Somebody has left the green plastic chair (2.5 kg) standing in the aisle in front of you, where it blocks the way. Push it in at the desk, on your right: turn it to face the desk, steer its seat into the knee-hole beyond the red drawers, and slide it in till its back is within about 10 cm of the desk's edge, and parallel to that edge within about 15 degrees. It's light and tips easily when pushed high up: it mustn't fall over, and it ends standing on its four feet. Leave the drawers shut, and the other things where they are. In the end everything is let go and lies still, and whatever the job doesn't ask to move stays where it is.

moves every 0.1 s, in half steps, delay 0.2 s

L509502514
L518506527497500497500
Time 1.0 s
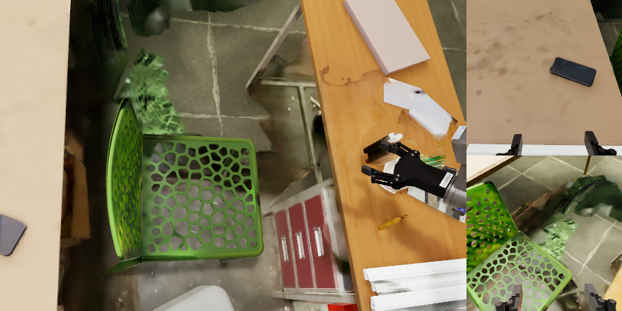C565 R618652315440560553567500575070e675641207 L419654212491560580599498512071e476652110

L532508551496502496500
L540510566496502496500e471502525
L555512582496502496500e466508540
L561518591494502495500
L565518597495506493500
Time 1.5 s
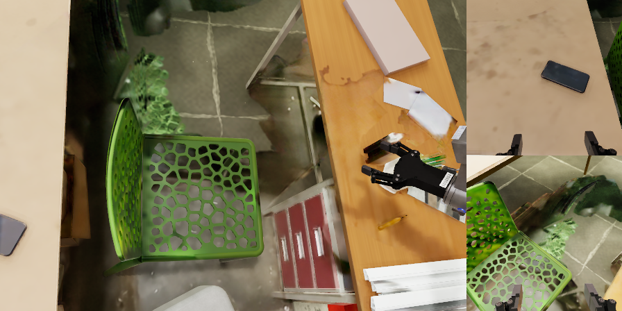C565 R618652315440560553567500575070e675641207 L426658225493563577599495514071e470652115

L559526592491504495500
L558528591491502495500e432464551
L559528592491504495500e441480571
L559528592491504495500
L560524595491502495500
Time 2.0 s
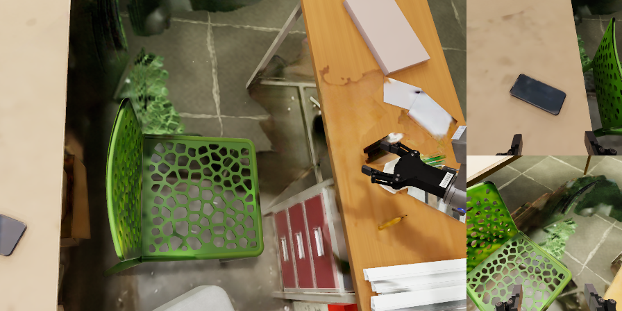C565 R618652315440560553567500575070e675641207 L442664249499568574599488512071e457648128

L563524598494502495500e479514606
L561524596494504495500e491516605
L560528595494504492500
L561528596495502493500
L562532595494502492500
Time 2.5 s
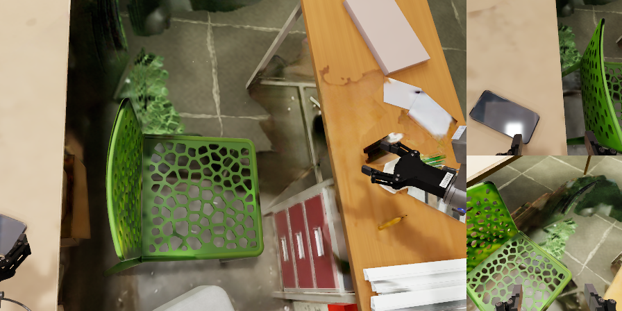C565 R618652315440560553567500575070e675641207 L456672272504573569598484512071e453651152

L564532593494502492500e510492596
L558534594493502493500e506480592
L555536591493502496500
L558538591493502493500
L562538589491502492500
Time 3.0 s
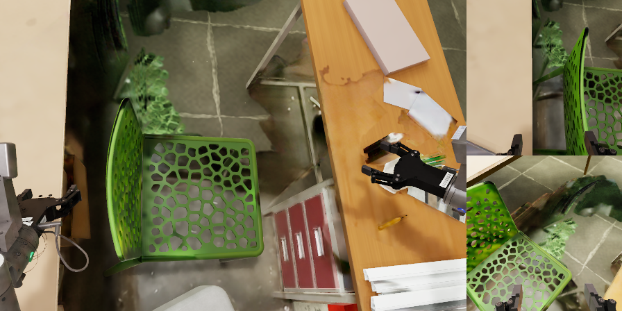C565 R618652315440560553567500575070e675641207 L471681295508576564597478513071e458652177

L559538592493502493500e527462589
L561538591494502492500e528454588
L546536577493502496500
L541534567493500496500
L532524551
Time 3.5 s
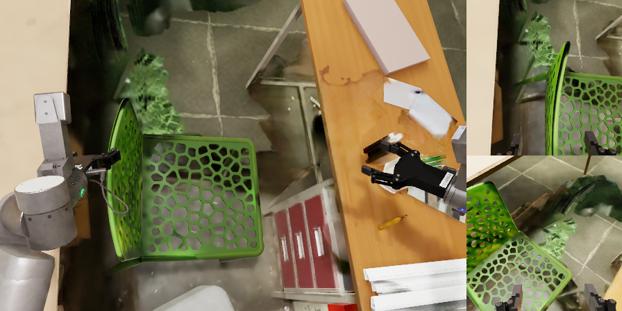C565 R618652315440560553567500575070e675641207 L485691317515579559595472513071e467646198

L524518539497500497500
L512508519e508478521
L502502507e496486507
L496498502
hold
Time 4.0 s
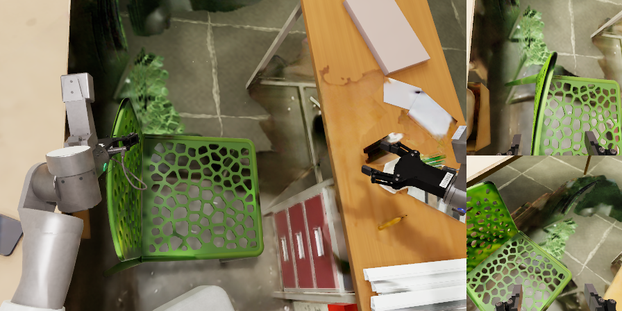C565 R618652315440560553567500575070e675641207 L491695325517580557595471514071e473641208

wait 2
L504512504
L512526505500498500500
L517546508500494500500
L522562509499494499500
L520566508499494499500
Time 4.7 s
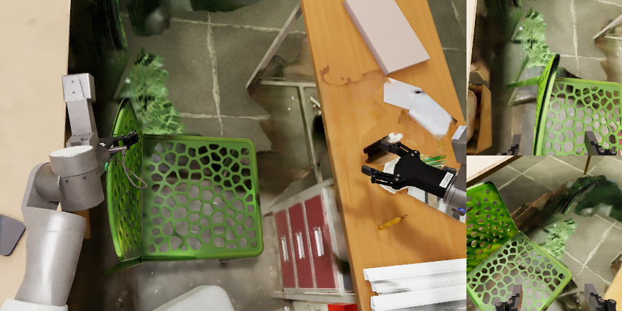C565 R618652315440560553567500575070e675641207 L491699327514580559594471516071e475641209

L515558508
L512550505499496499500
L507542504
L506532503497498500500
L503524503
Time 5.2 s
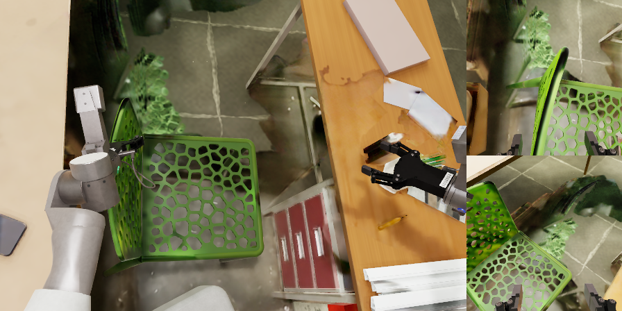C565 R618652315440560553567500575070e675641207 L494711330513580559593470520071e482642212

L502508504
L501504501
L501504499
L503504497
L503504497
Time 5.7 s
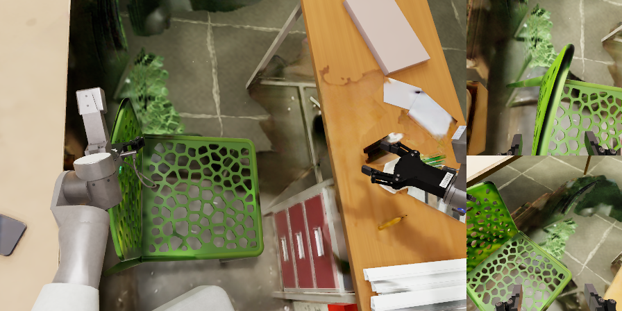C565 R618652315440560553567500575070e675641207 L494714330512580559593471521071e484642213

L501504499
L500504497
L500504497
L500504497
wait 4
L501502499500498500460
L501502499500498500460
L501502499499500499460
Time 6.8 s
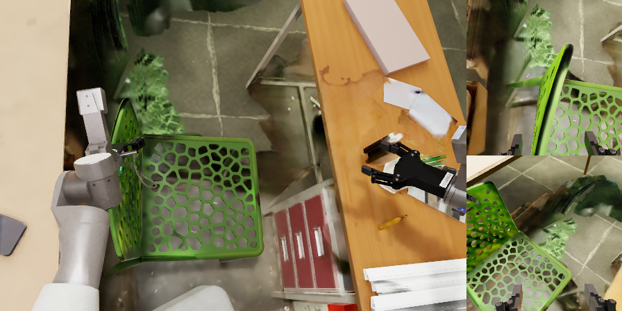C565 R618652315440560553567500575070e675641207 L495714330512580559593471521059e484642213

L507502498500500497460
L507502498500500497460
L508502500500500497460
L508502500
L508502500
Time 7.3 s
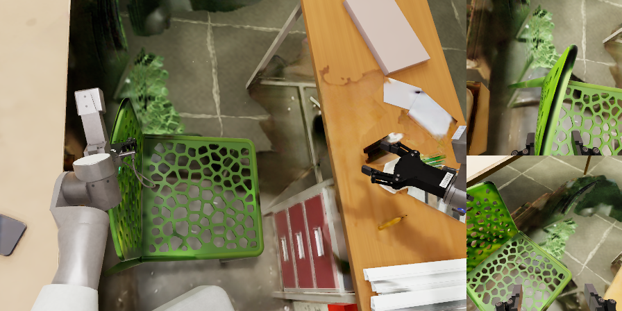C565 R618652315440560553567500575070e675641207 L493714330511580559593472521041e484642213

L508502500
L508502500
L508498500
L508494500
L507492498500498497490
L508488500500496500490
L508486500500492500490
L507484501503490500490
L507484504504488498490
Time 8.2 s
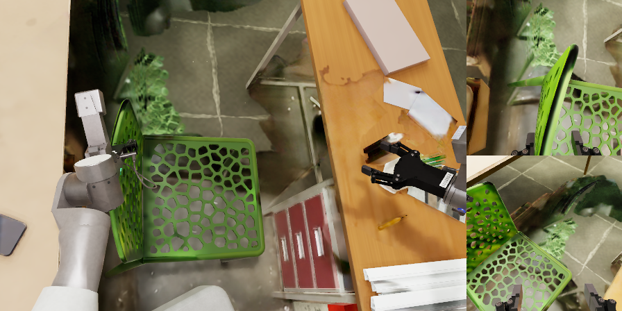C565 R618652315440560553567500575070e675641207 L494714328509581558593472525042e484643212

L505482507504486498490
L505482507504486498490e499502499
L506482508504486498490e499500499
L505480507504486501490
L505480507504486501490
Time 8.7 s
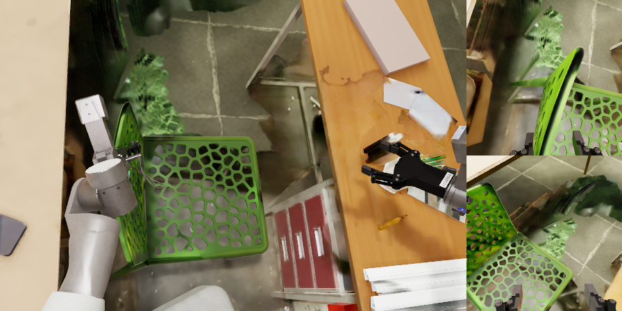C565 R618652315440560553567500575070e675641207 L496714327504581558589471534044e484646210

L505480507506486500490
L503480508506484500490
L503480508506484500490
L503480508506484500490
L502480507506484500490
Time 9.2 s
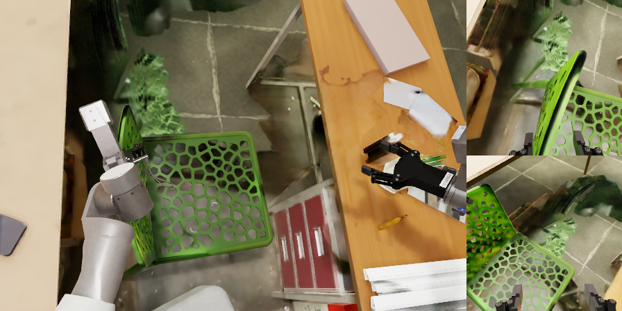C565 R618652315440560553567500575070e675641207 L497713326496581559585472544046e486648209

L500480508506482500490e500494506
L499480507506484500490e499490507
L498480509504488501490
L495482509504492501490
L493482510504496501490
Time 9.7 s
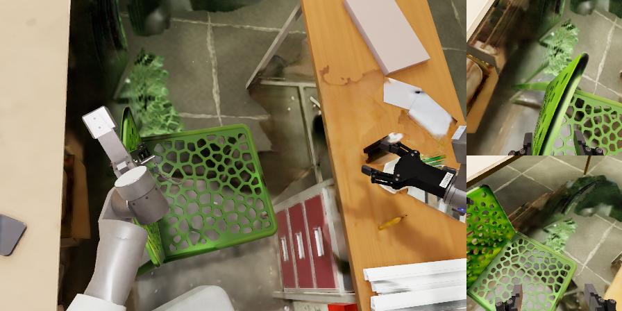C565 R618652315440560553567500575070e675641207 L499713325490580559580471553047e488649209

L491482510
L491482510
L491482510
L491482510
L493482510
L496484510
L500484508
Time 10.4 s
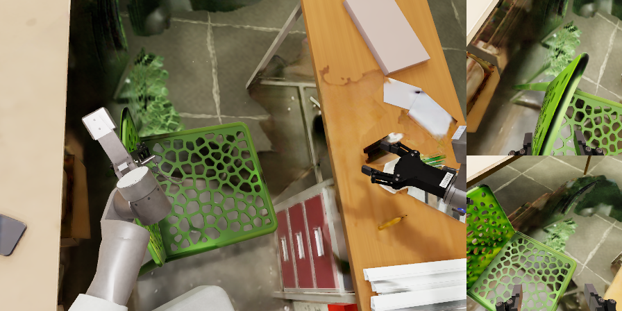C565 R618652315440560553567500575070e675641207 L498713325489580559579471554047e488649210

L502488507
L503490506
L504494504
L504494504
L503498503
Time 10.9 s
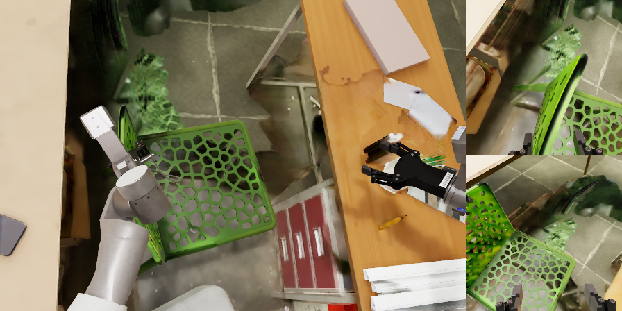C565 R618652315440560553567500575070e675641207 L498712326488580559579471554046e488649210

L504498501
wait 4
L503500500500498500490
L503500500500494500490
L503502497500490500490
L501504493500488500490
L501510490499488501490
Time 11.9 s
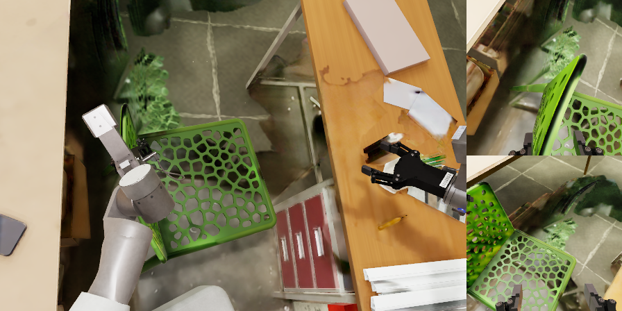C565 R618652315440560553567500575070e675641207 L499710327487579560578470556046e489649210

L504510490499488501490e504496504
L505512488499488501490e503494506
L501510490497490503490
L499510489497488503490
L499510489497486503490
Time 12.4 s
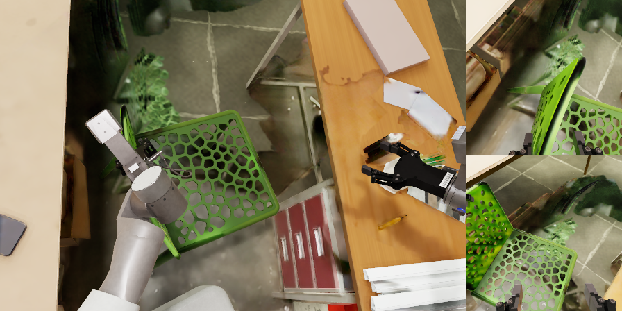C565 R618652315440560553567500575070e675641207 L500710326481578560571469563046e491648211

L501512487497488503490
L502514486497488503490
L505516483497488503490
L509518481497488503490e509496505
L512518481497490503490e506494505
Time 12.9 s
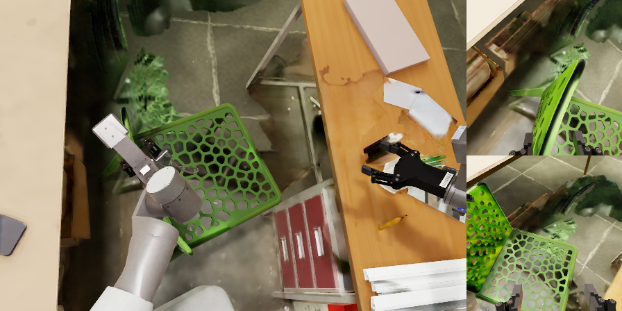C565 R618652315440560553567500575070e675641207 L502709325474577558565469570046e495648213

L513516482496494504490
L513514482494494503490
L513516482496496502490
L509516484
L512516484
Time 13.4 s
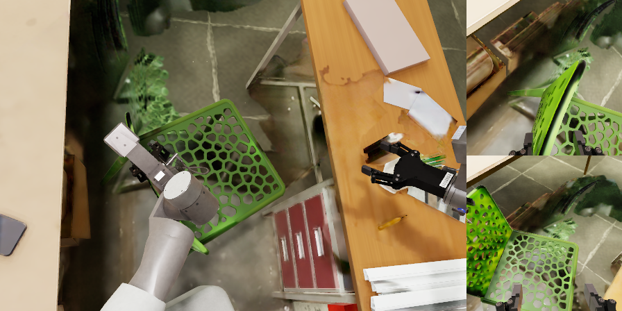C565 R618652315440560553567500575070e675641207 L507709323470577557560469574046e496646214

L516518482
L518518484
L515520484e497488506
L512520484494502503490
L508522485494506503490
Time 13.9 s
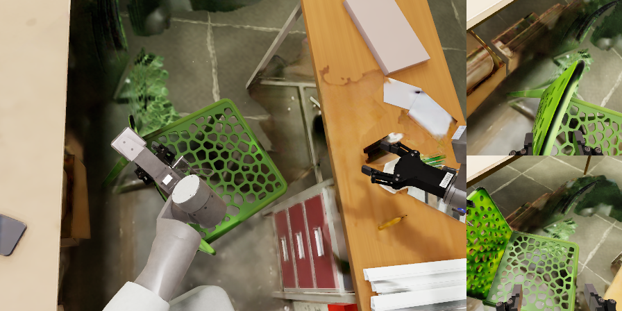C565 R618652315440560553567500575070e675641207 L509709322469576557559468574045e496645215

L505526488496510502490
L505530488494512500490
L505532486494512500490
L506530484494508500490
L509528484493506499490
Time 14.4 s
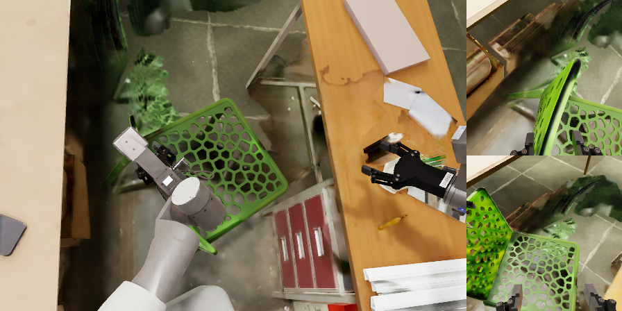C565 R618652315440560553567500575070e675641207 L509710322471575559564469571043e494644215

L511528485493504499490
L509526484493504499490
L509526484493502499490
L509526484493502499490
L508524485
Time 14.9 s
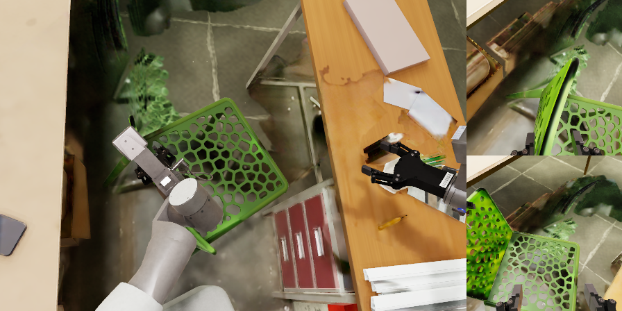C565 R618652315440560553567500575070e675641207 L509710322472576559565469570042e493644215

L505522486
L504520487
L504516490
L502514491
L502514491
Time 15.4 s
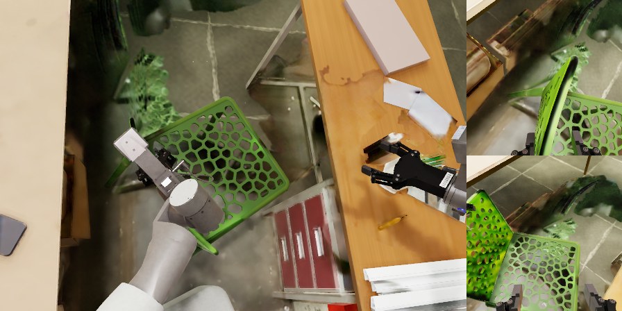C565 R618652315440560553567500575070e675641207 L510711322473576558565470570042e493644215

L502514491
L502514491
L502514491
L502514491
L502514491
L502514491
L502514491
L502514491
L502510491497500500530
L503508494497500500530
L501508496497500500525
L490506496499500501508
R484506496499502501500 L485488492
R470512494499502504500 L484472491500502503500
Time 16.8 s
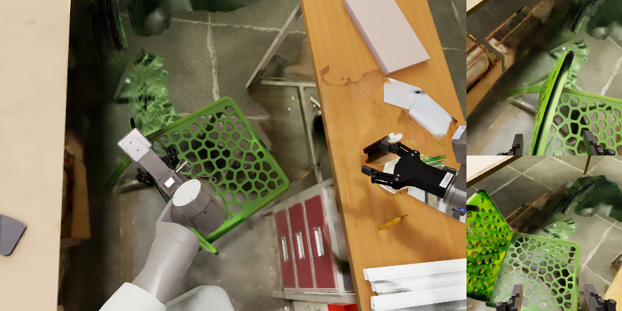C565 R618652315440560553567500575070e675642207 L512712321474577558566470569070e492644215

R444518487499502507500 L475446486500506503500
R431524486498504509500 L468426482502508504500
R409530482496504507500e477532501 L453408471504508504500
R397536479497506506500e473536503 L446402461504510504500
R391540474497504503500 L428408451503510506500
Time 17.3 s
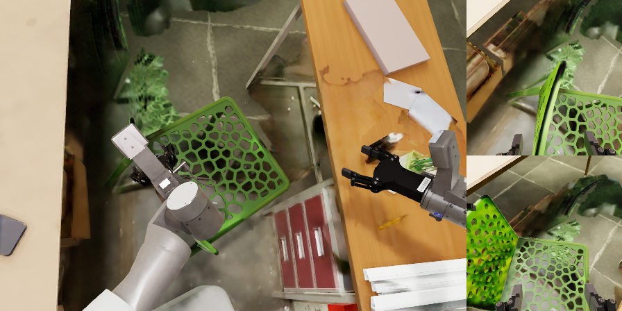C565 R605658313440558555571505571070e670649207 L509697317477576561571470564070e480641210

R391540474496504504500 L421416444503510506500
R390538475497504503500 L409430436504510504500e398464428
R390538475497504500500e453544528 L405442432504510504500e401462415
R389538477498504496500e449540538 L398454428505512507500
R391542474497504492500 L399464427506512505500
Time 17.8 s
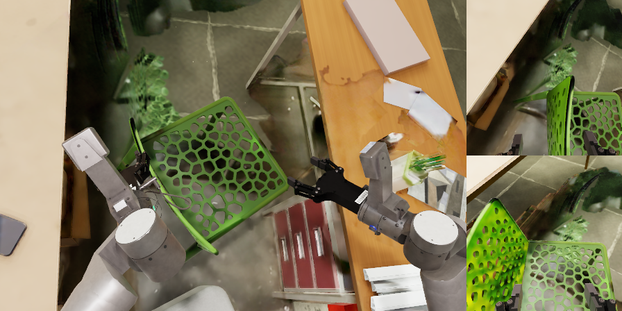C565 R580669308445560558576507565070e658660210 L491677303483573566578469554070e457635195

R388540474498504490500 L395474426504510504500
R387538478500502492500e410548534 L396486421502508504500
R389542477498502487500e423530549 L403494428502506504500
R394546477498504482500 L412500436502506504500
R393546478500504479500 L431504451500504503500
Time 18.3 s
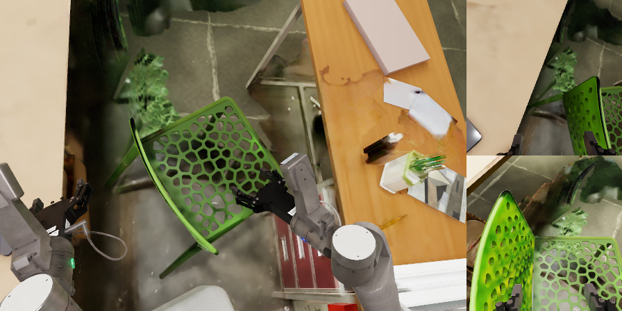C565 R555682303456567560580499560070e639671218 L469670285489569571585470543070e442627170

R393548478499504477500 L446506461500502503500
R403544479500504479500 L469504477
R414536484502502480500 L481506488
R437530486499502483500 L493504496
R454520491499502489500 L491504498
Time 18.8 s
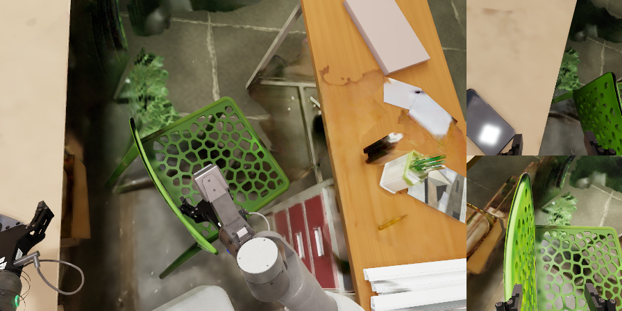C565 R533694299474574563582482555070e618675226 L460669278490568573587470539070e438623156

R474510496 L490506496
R490504499 L490506496
R500500503 L491504498
L496502499
hold
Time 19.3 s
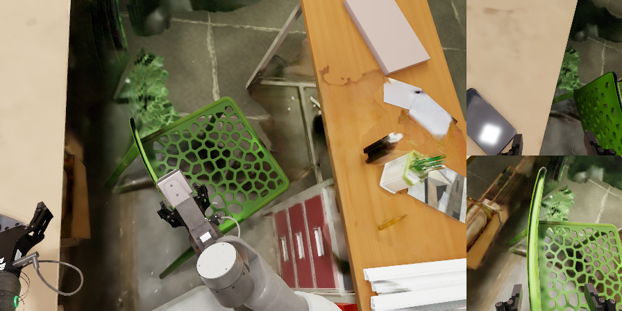C565 R527696297478575562581478554070e609675227 L459670278490568572587470540070e438623155

hold
R500512503498500496500
R499524504
R496540507494502495500
R498552511493502493500
R498550511493502493500
R501544511495502493500
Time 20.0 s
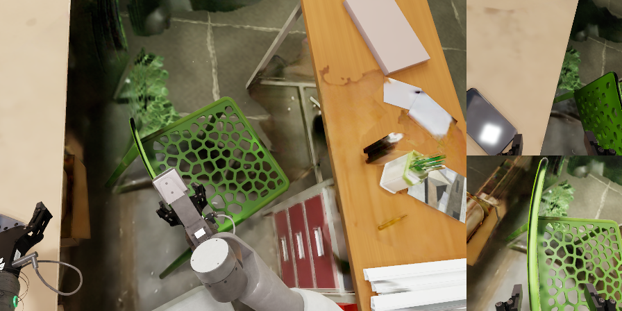C565 R526704299482578560581477554070e608674229 L459670278490568572587470540070e438623155

R498536509496502496500
R497530506496500496500
R499522504e502492521
R499516504499500499500e504492520
R503506506
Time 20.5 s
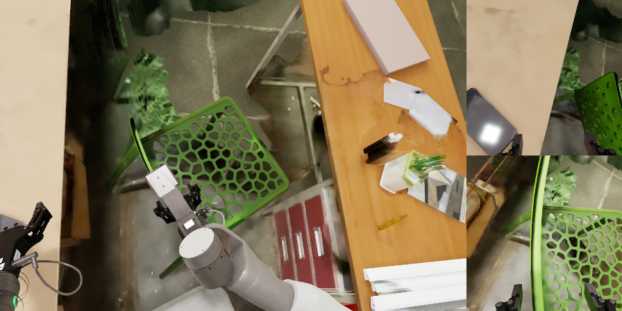C565 R526713301485581557581477555070e607673232 L459670278490568572587471540070e438623155

hold
hold
hold
R499502499499500499460
R500500500499500499460
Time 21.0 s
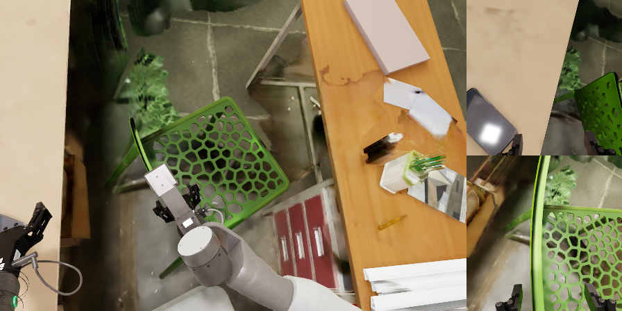C565 R526714301486581557580476554070e607673234 L459670278490568572587471540070e438623155

R500500500500500500460
R504500504501502499461
R503500503501502499461
R503500503501502499461
R503500503
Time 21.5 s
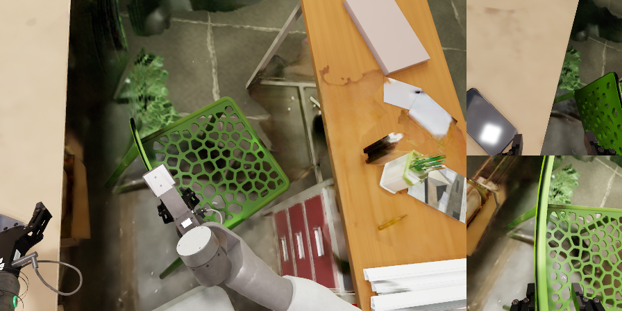C565 R526714301486582556580476555041e607673234 L459670278490568572587471540070e438623155

R503500503
R503500503
hold
R503496503
R503494503
R503492506
R503490508
R505488515e512492522
R505486524501498501490e514490529
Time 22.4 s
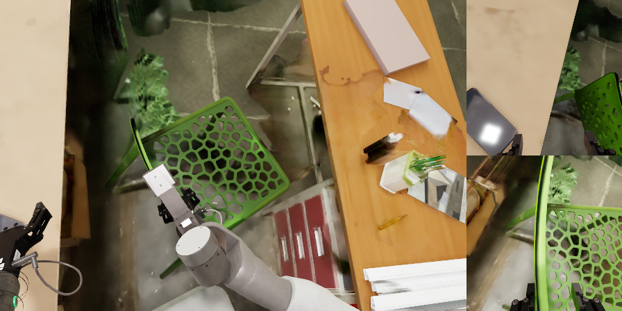C565 R526714301486582556580476555041e607673234 L459670278490568572587471540070e438623155

R507484531
R507486531
R506486529503498500490
R507488531
R508488529e514484532
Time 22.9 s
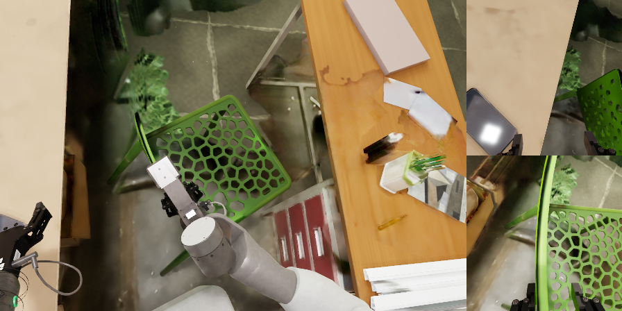C565 R527713305486582555579476556040e609671238 L459670278490568572587471540070e438623155

R508488529e511484532
R508488529503502500490
R508488529
R506488529501504501490
R507488531501506501490
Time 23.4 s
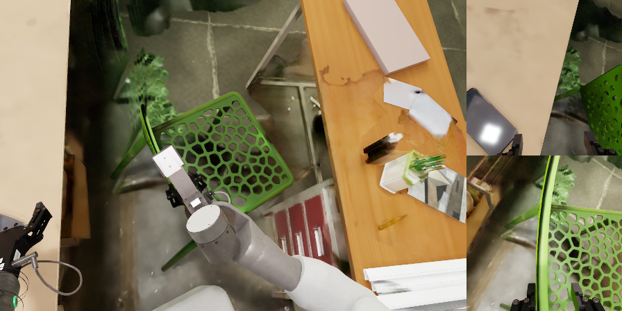C565 R530713310486582555580476555040e611668243 L459670278490568572587471540070e438623155

R507488528e505484527
R505490527501504501490e508482529
R507488528
R508490529503504500490
R510492528
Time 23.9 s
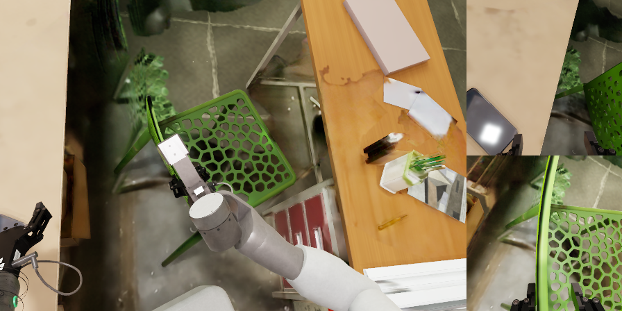C565 R531712316488582556582477552040e611666247 L459670278490568572587471540070e438623155

R510492528503504500490
R510490528503506500490
R511490529503506500490e504484522
R510490528503506500490e507482525
R508488529
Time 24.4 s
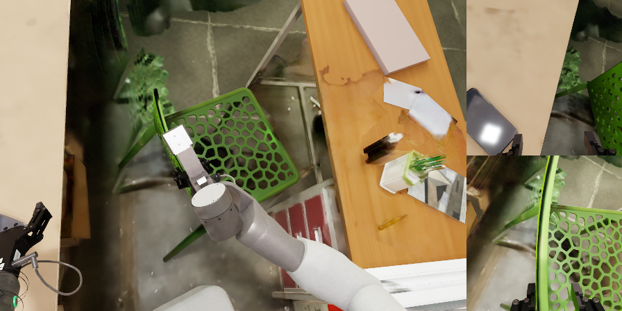C565 R533713320490582556584477549040e611665249 L459670278490568572587471540070e438623155

R510488528504504498490
R510490528
R511490526503504500490
R513490528503506500490
R513490528504506498490
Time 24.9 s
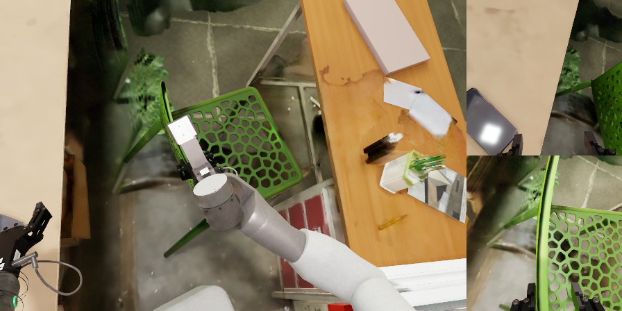C565 R536712326493582557585476546040e611662253 L459670278490568572587471540070e438623155

R513490528504506498490e501484520
R511490526503506500490e501482520
R510488528
R510488528503504500490
R510490525501504499490
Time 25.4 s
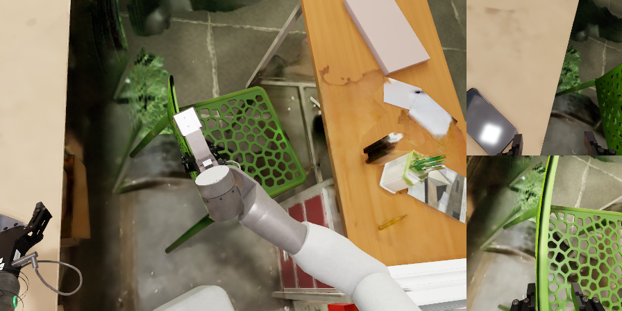C565 R538712330496581558587475542040e611660255 L459670278490568572587471540070e438623155

R511492526501506499490
R511490526503506500490
R512490525503506500490
R511490524
R510488525503504500490
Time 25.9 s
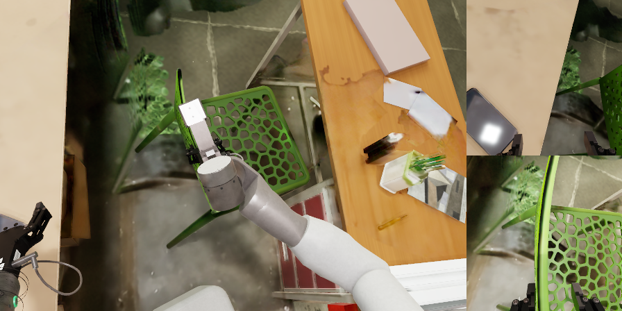C565 R541712335499581558589474538040e610658257 L459670278490568572587471540070e438623155

R511488526503506500490
R509490519
R503490511
R497490506e502490510
R497490506e502490510
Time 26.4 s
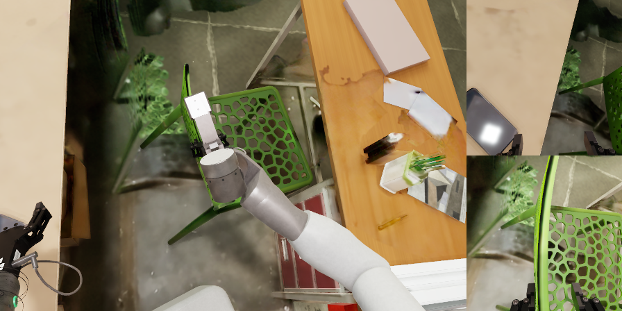C565 R544712338502581558590473535040e610657258 L459670278490568572587471540070e438623155

R499488507
R499490507
R497490506
R496492504
R496494502
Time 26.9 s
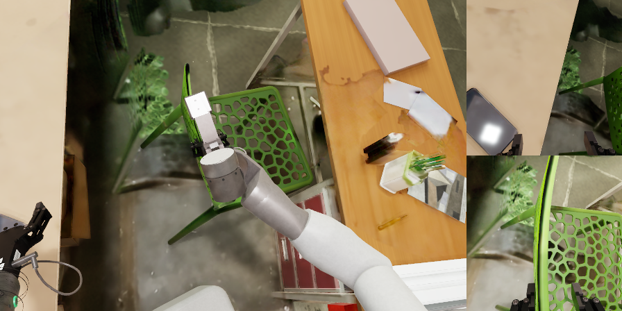C565 R544712339502581559590473534040e610657259 L459670278490568572587471540070e438623155

R494494500
R494496500
R494496500
R494496500
R496496499
R496498499
R496498499
hold
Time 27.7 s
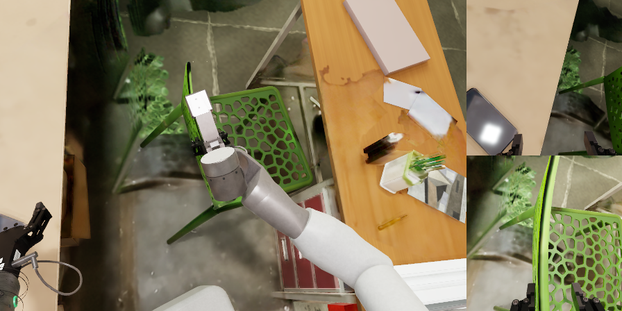C565 R544712339502581559590473534040e610656259 L459670278490568572587471540070e438623155

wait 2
R499500501
R500500506
R505502513
R511506518500500497490
R517506520
R521508522
R528512523501502493490
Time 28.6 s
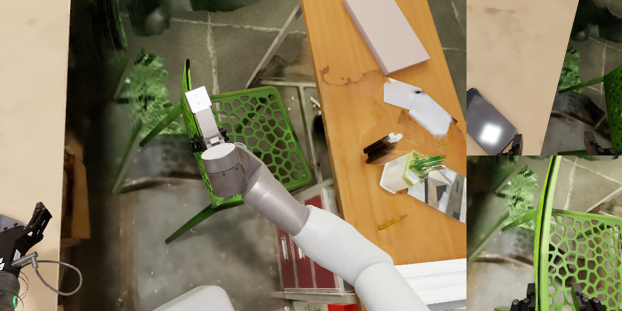C565 R543710342500581559590474535040e610655260 L459670278490568572587471540070e438623155

R532514524501502493490
R534514523501502493490
R534512523500504494490
R534510523500504494490
R534510523500504494490e509484514
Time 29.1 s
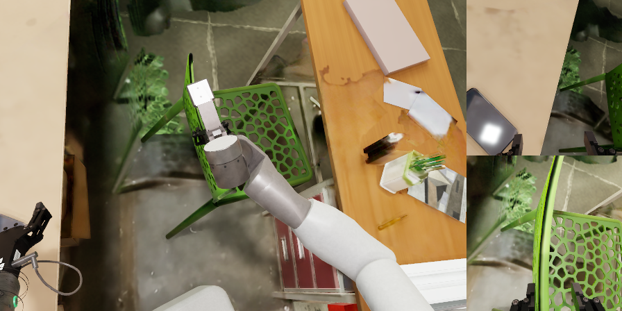C565 R544710347501580560590473535041e610653263 L459670278490568572587471540070e438623155

R536512522501504493490e509484514
R538512524501504493490
R539514522498504493490
R539514522498504493490
R541514521500506492490
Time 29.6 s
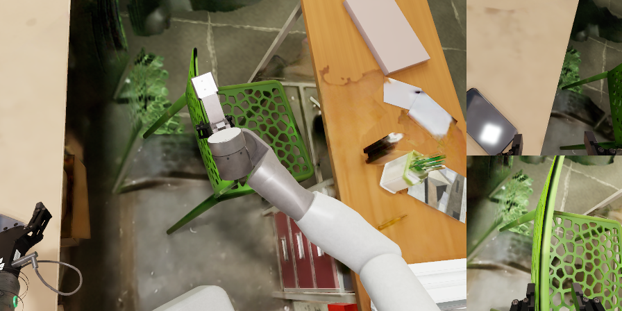C565 R546710351501580560590472535041e610650265 L459670278490568572587471540070e438623155

R542514519501506493490
R542516519501506493490
R542518519498506493490
R545518519498506493490
R546518518498506493490
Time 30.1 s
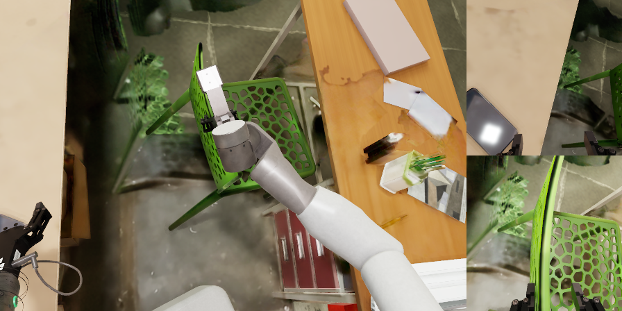C565 R549709355503579561590471533041e610648266 L459670278490568572587471540070e438623155

R547518516498506493490
R549518518500506492490
R549520518500506492490
R550520516500506492490
R550518516498508493490
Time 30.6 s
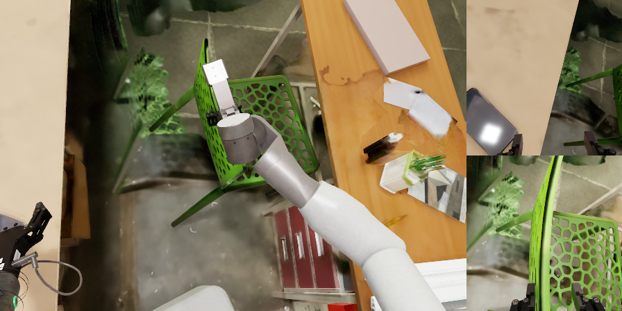C565 R553709359505579561590470531041e609646267 L459670278490568572587471540070e438623155

R550518516498508493490
R552520515498508493490
R550520513497506492490
R553522513497506492490
R554520514500508492490
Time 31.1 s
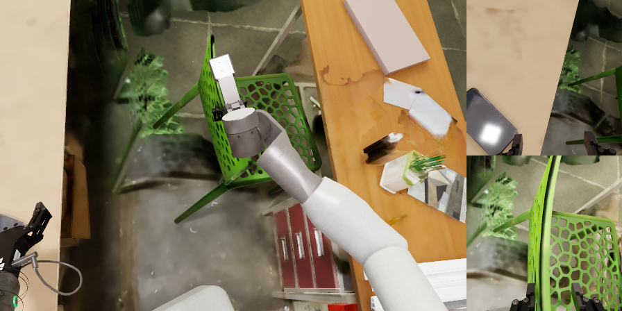C565 R556709363506579561591470529041e609645268 L459670278490568572587471540070e438623155

R554520514500508492490
R554522512497508492490
R554520512497508492490
R556520510497508492490
R556522510497506492490
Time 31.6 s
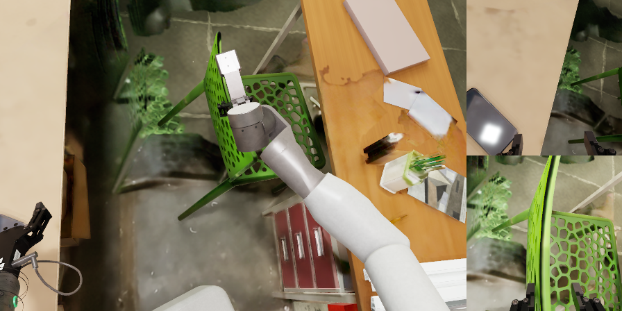C565 R561709366509578561591469527041e609644269 L459670278490568572587471540070e438623155

R556522510500506492490
R559522510500508492490
R559522510497508492490
R559522510497508492490
R560522509497508492490
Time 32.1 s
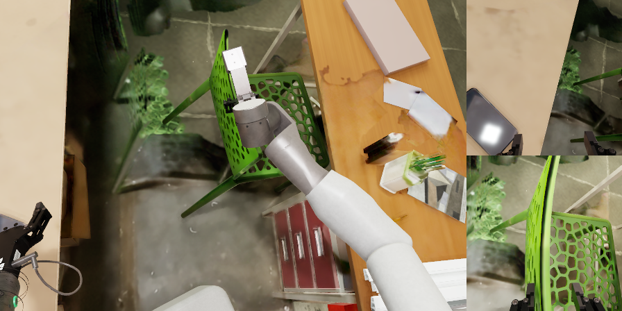C565 R565709369511578562591468525041e610643270 L459670278490568572587471540070e438623155

R558522507497508492490
R560522509497508492490
R560522509497508492490
R561520507498508490490
R561520507498508490490
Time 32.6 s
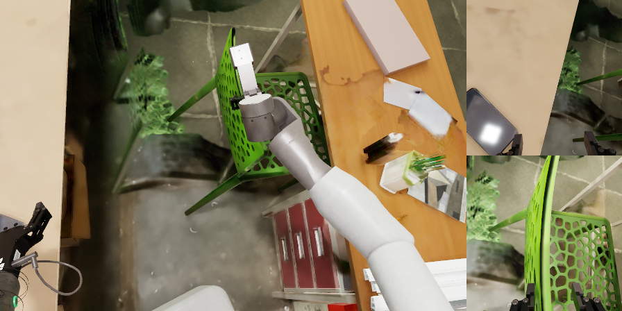C565 R569709372513578561592467523041e610641271 L459670278490568572587471540070e438623155

R561520507497506492490
R554520503498506493490
R547520499498506493490
R538522497498506493490
R537520495497504494490
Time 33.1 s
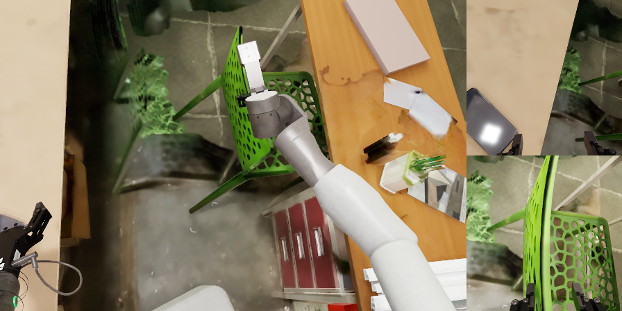C565 R573709374515578561591466521042e610641271 L459670278490568572587471540070e438623155

R537520495497504494490
R535520494497504494490
R529520494497504494490
R522514496497504494490
R513506498
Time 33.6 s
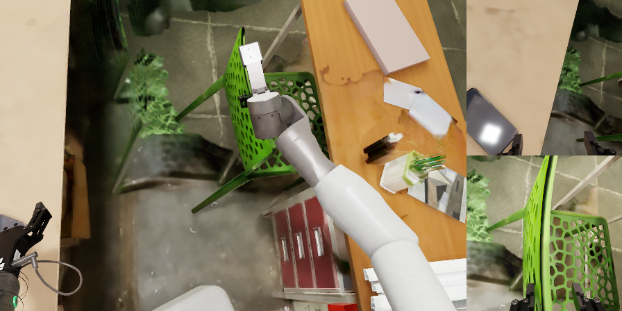C565 R576711373517578561591464520042e611641271 L459670278490568572587471540070e438623155

hold
R496498502
R496498502
R496498502
R496498502
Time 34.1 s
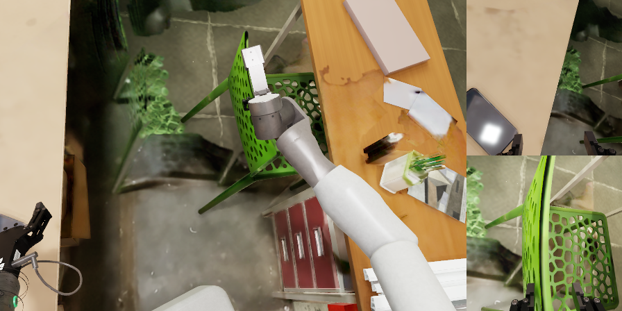C565 R578712373519578560591463519042e611641271 L459670278490568572587471540070e438623155

R497498500
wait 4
R500496503
R503494506
R509494514501502501490
R514494518
R518498516501504501490
R519500515
R522502515501504499490
R526504513501506499490
R529506510
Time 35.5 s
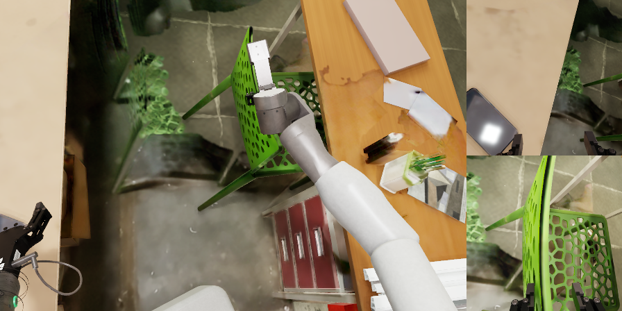C565 R581710377519577561592464517042e610639272 L459670278490568572587471540070e438623155

R532506510
R533508508500506497490
R537508507500506497490
R538510505498506496490
R538510505
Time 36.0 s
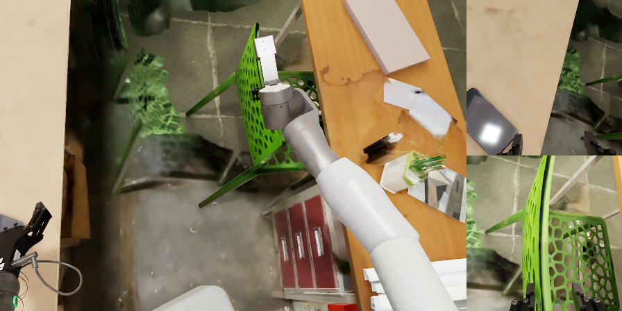C565 R585710380520576561592464514042e608638273 L459670278490568572587471540070e438623155

R540510504
R540510504500504497490
R541508505
R543510504
R543512501497506497490
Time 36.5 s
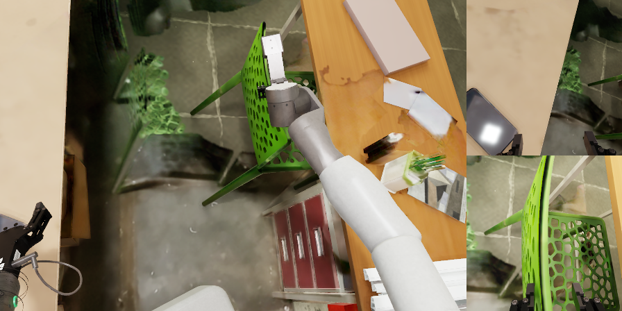C565 R589709383521576562593464512042e609637273 L459670278490568572587471540070e438623155

R545512501500506497490
R545512498
R544512497
R541512497
R541512497497504497490
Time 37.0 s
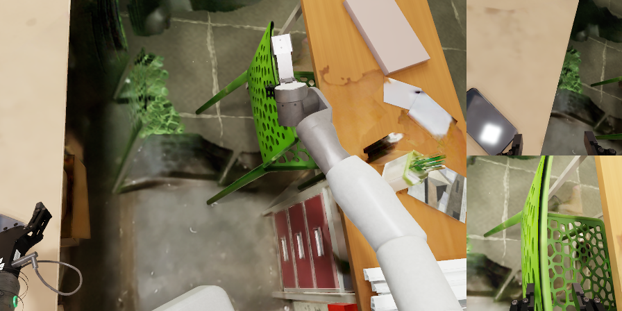C565 R594709384522575563593464511042e612637273 L459670278490568572587471540070e438623155

R541512497
R542512495500504497490
R544514494
R545516492
R544514494
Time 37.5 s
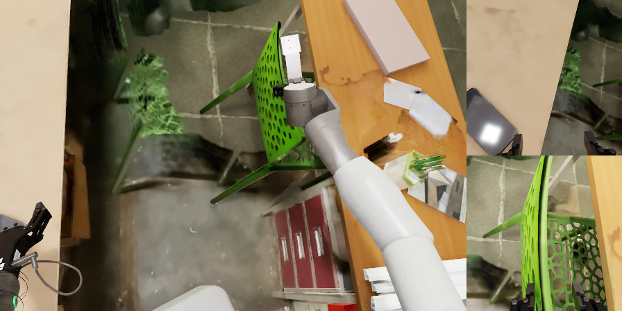C565 R600709385522574563593464509042e616637273 L459670278490568572587471540070e438623155

R542512492
R541512494
R541514494499504499490
R542514492
R543514491
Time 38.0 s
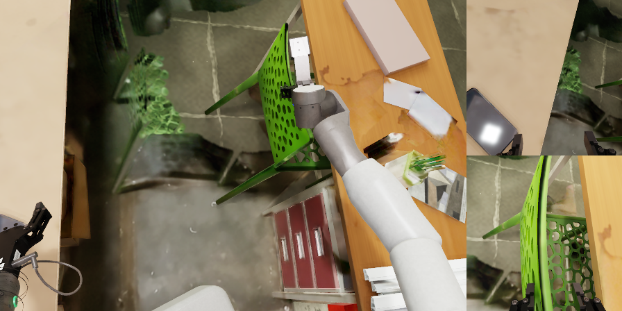C565 R606709385522574564593464509042e620638272 L459670278490568572587471540070e438623155

R543514491
R543514491498502496490e521512489
R543514491e521512489
R541516491
R542514492
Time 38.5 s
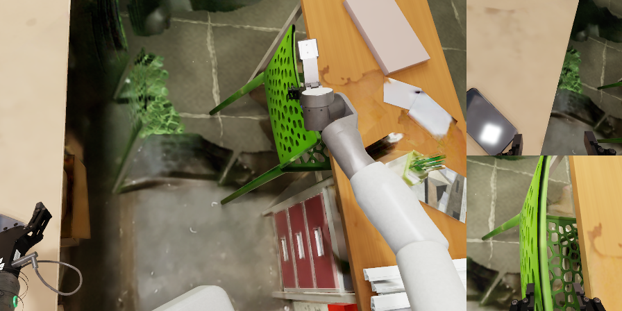C565 R611709385523573564593464508042e624638271 L459670278490568572587471540070e438623155

R542514492
R542512492
R542512492
R542512492
R543514491
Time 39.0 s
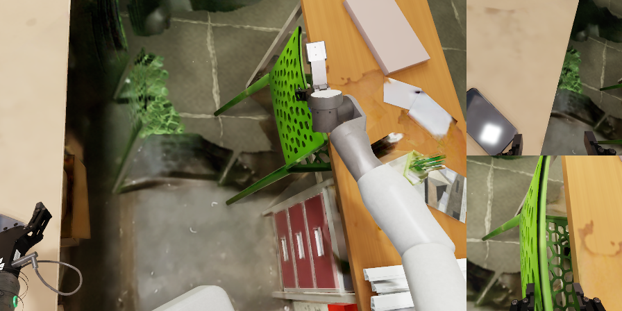C565 R617709385523573564593464508042e628638270 L459670278490568572587471540070e438623155

R543514491
R543514491497504497490
R532518491
R521522492
R515520492
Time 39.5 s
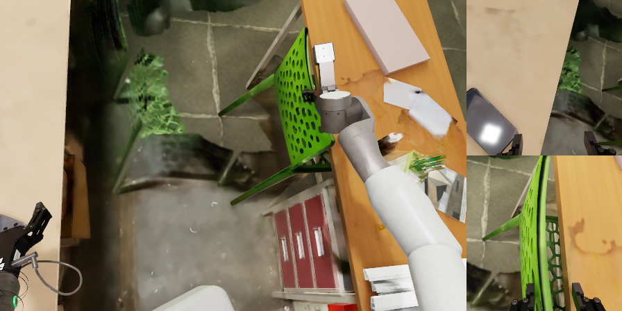C565 R622709385523573564593464508042e630638270 L459670278490568572587471540070e438623155

R514514491
R515512492
R515512492
R515512492
R515512492
R515512492
R515512492
R515512492
R515512492
R514510494
R514510494
R515512492
R512512492
R511510494
R510506495
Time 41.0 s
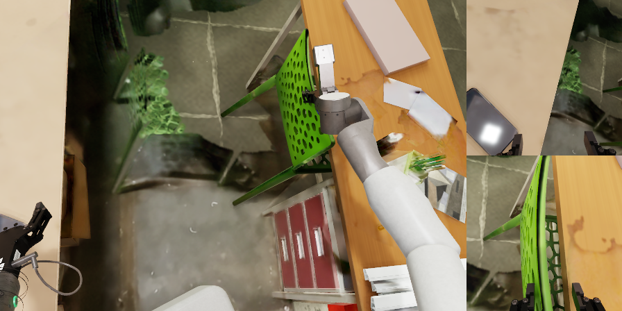C565 R622711385524573564593463507042e630638270 L459670278490568572587471540070e438623155

R506502497
R504500498
R504500498
R503500500500502500530
R504500501500502500530
R503500500500500500525
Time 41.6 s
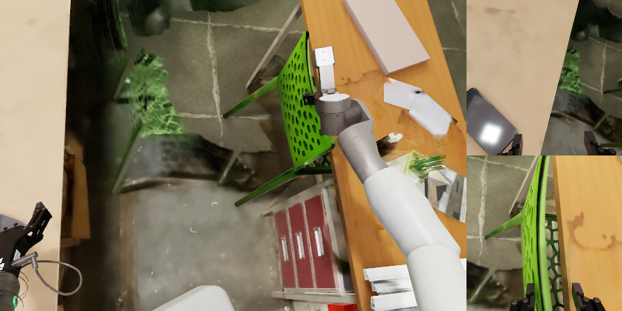C565 R623712384524574563593463507043e630639270 L459670278490568572587471540070e438623155

R486504498499498504507
R483504498
R486504498
R490502499
R493502499
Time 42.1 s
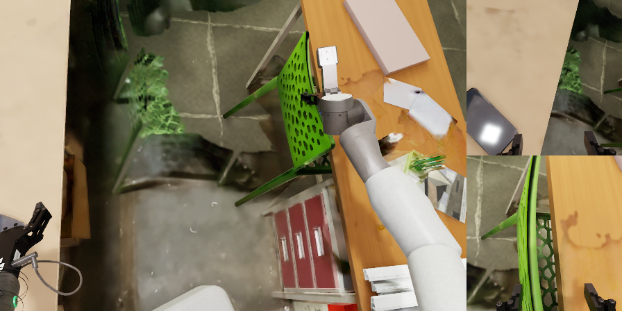C565 R625711384525573563593463506070e630638270 L459670278490568572587471540070e438623155

hold
R497486497499498501500
R498470496500496503500
R504444490502494504500
R506430481500494506500
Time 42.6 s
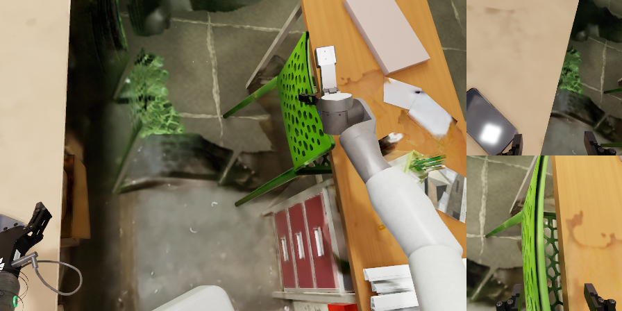C565 R623709384523574563593465508070e634637268 L459670278490568572587471540070e438623155

R500414467502492510500
R496408453501490511500
R498424446500490508500
R496440445502492507500
R495466452500494506500
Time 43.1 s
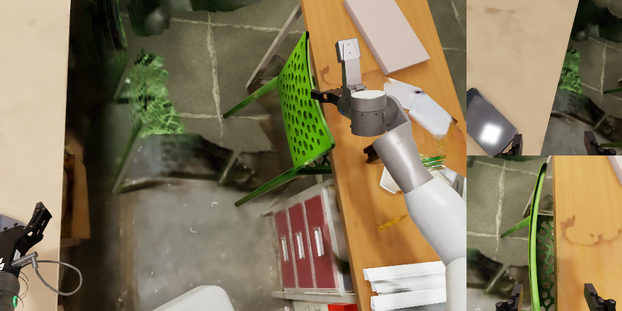C565 R622689374511576564595473515070e650633263 L459670278490568572587471540070e438623155

R498476463500494503500
R502490480
R504496496
hold
hold
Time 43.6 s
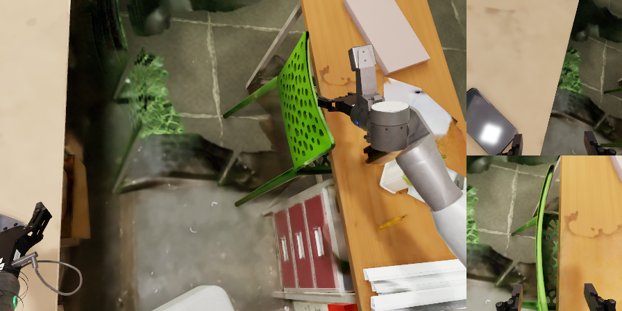C565 R621684366506577564595476519070e659629257 L459670278490568572587471540070e438623155

hold
hold
hold
hold
hold
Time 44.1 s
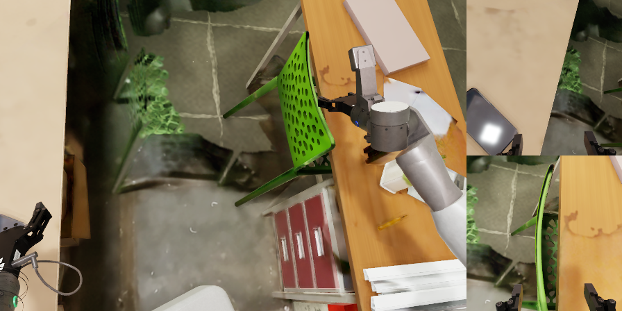C565 R621684366507577564595476519070e659629257 L459670278490568572587471540070e438623155

hold
hold
hold
hold
hold
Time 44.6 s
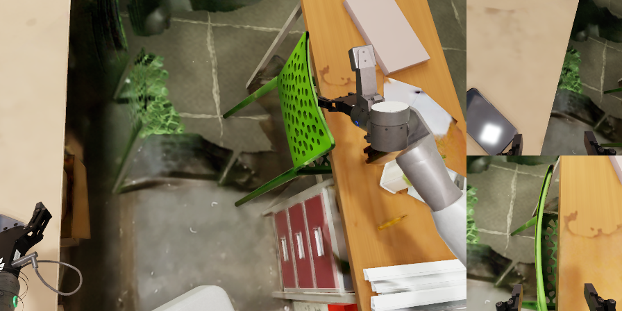C565 R621684366507577564595476519070e659629257 L459670278490568572587471540070e438623155

hold
hold
hold
hold
hold
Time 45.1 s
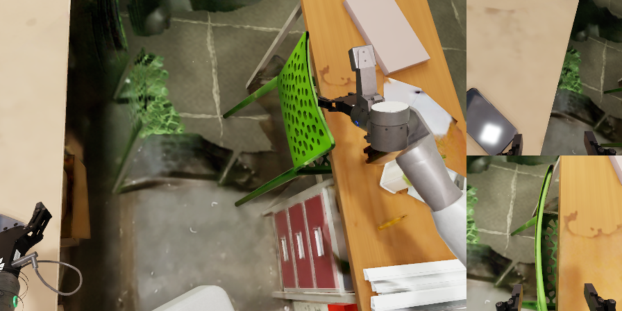C565 R621684366507577564595476519070e659629257 L459670278490568572587471540070e438623155

done
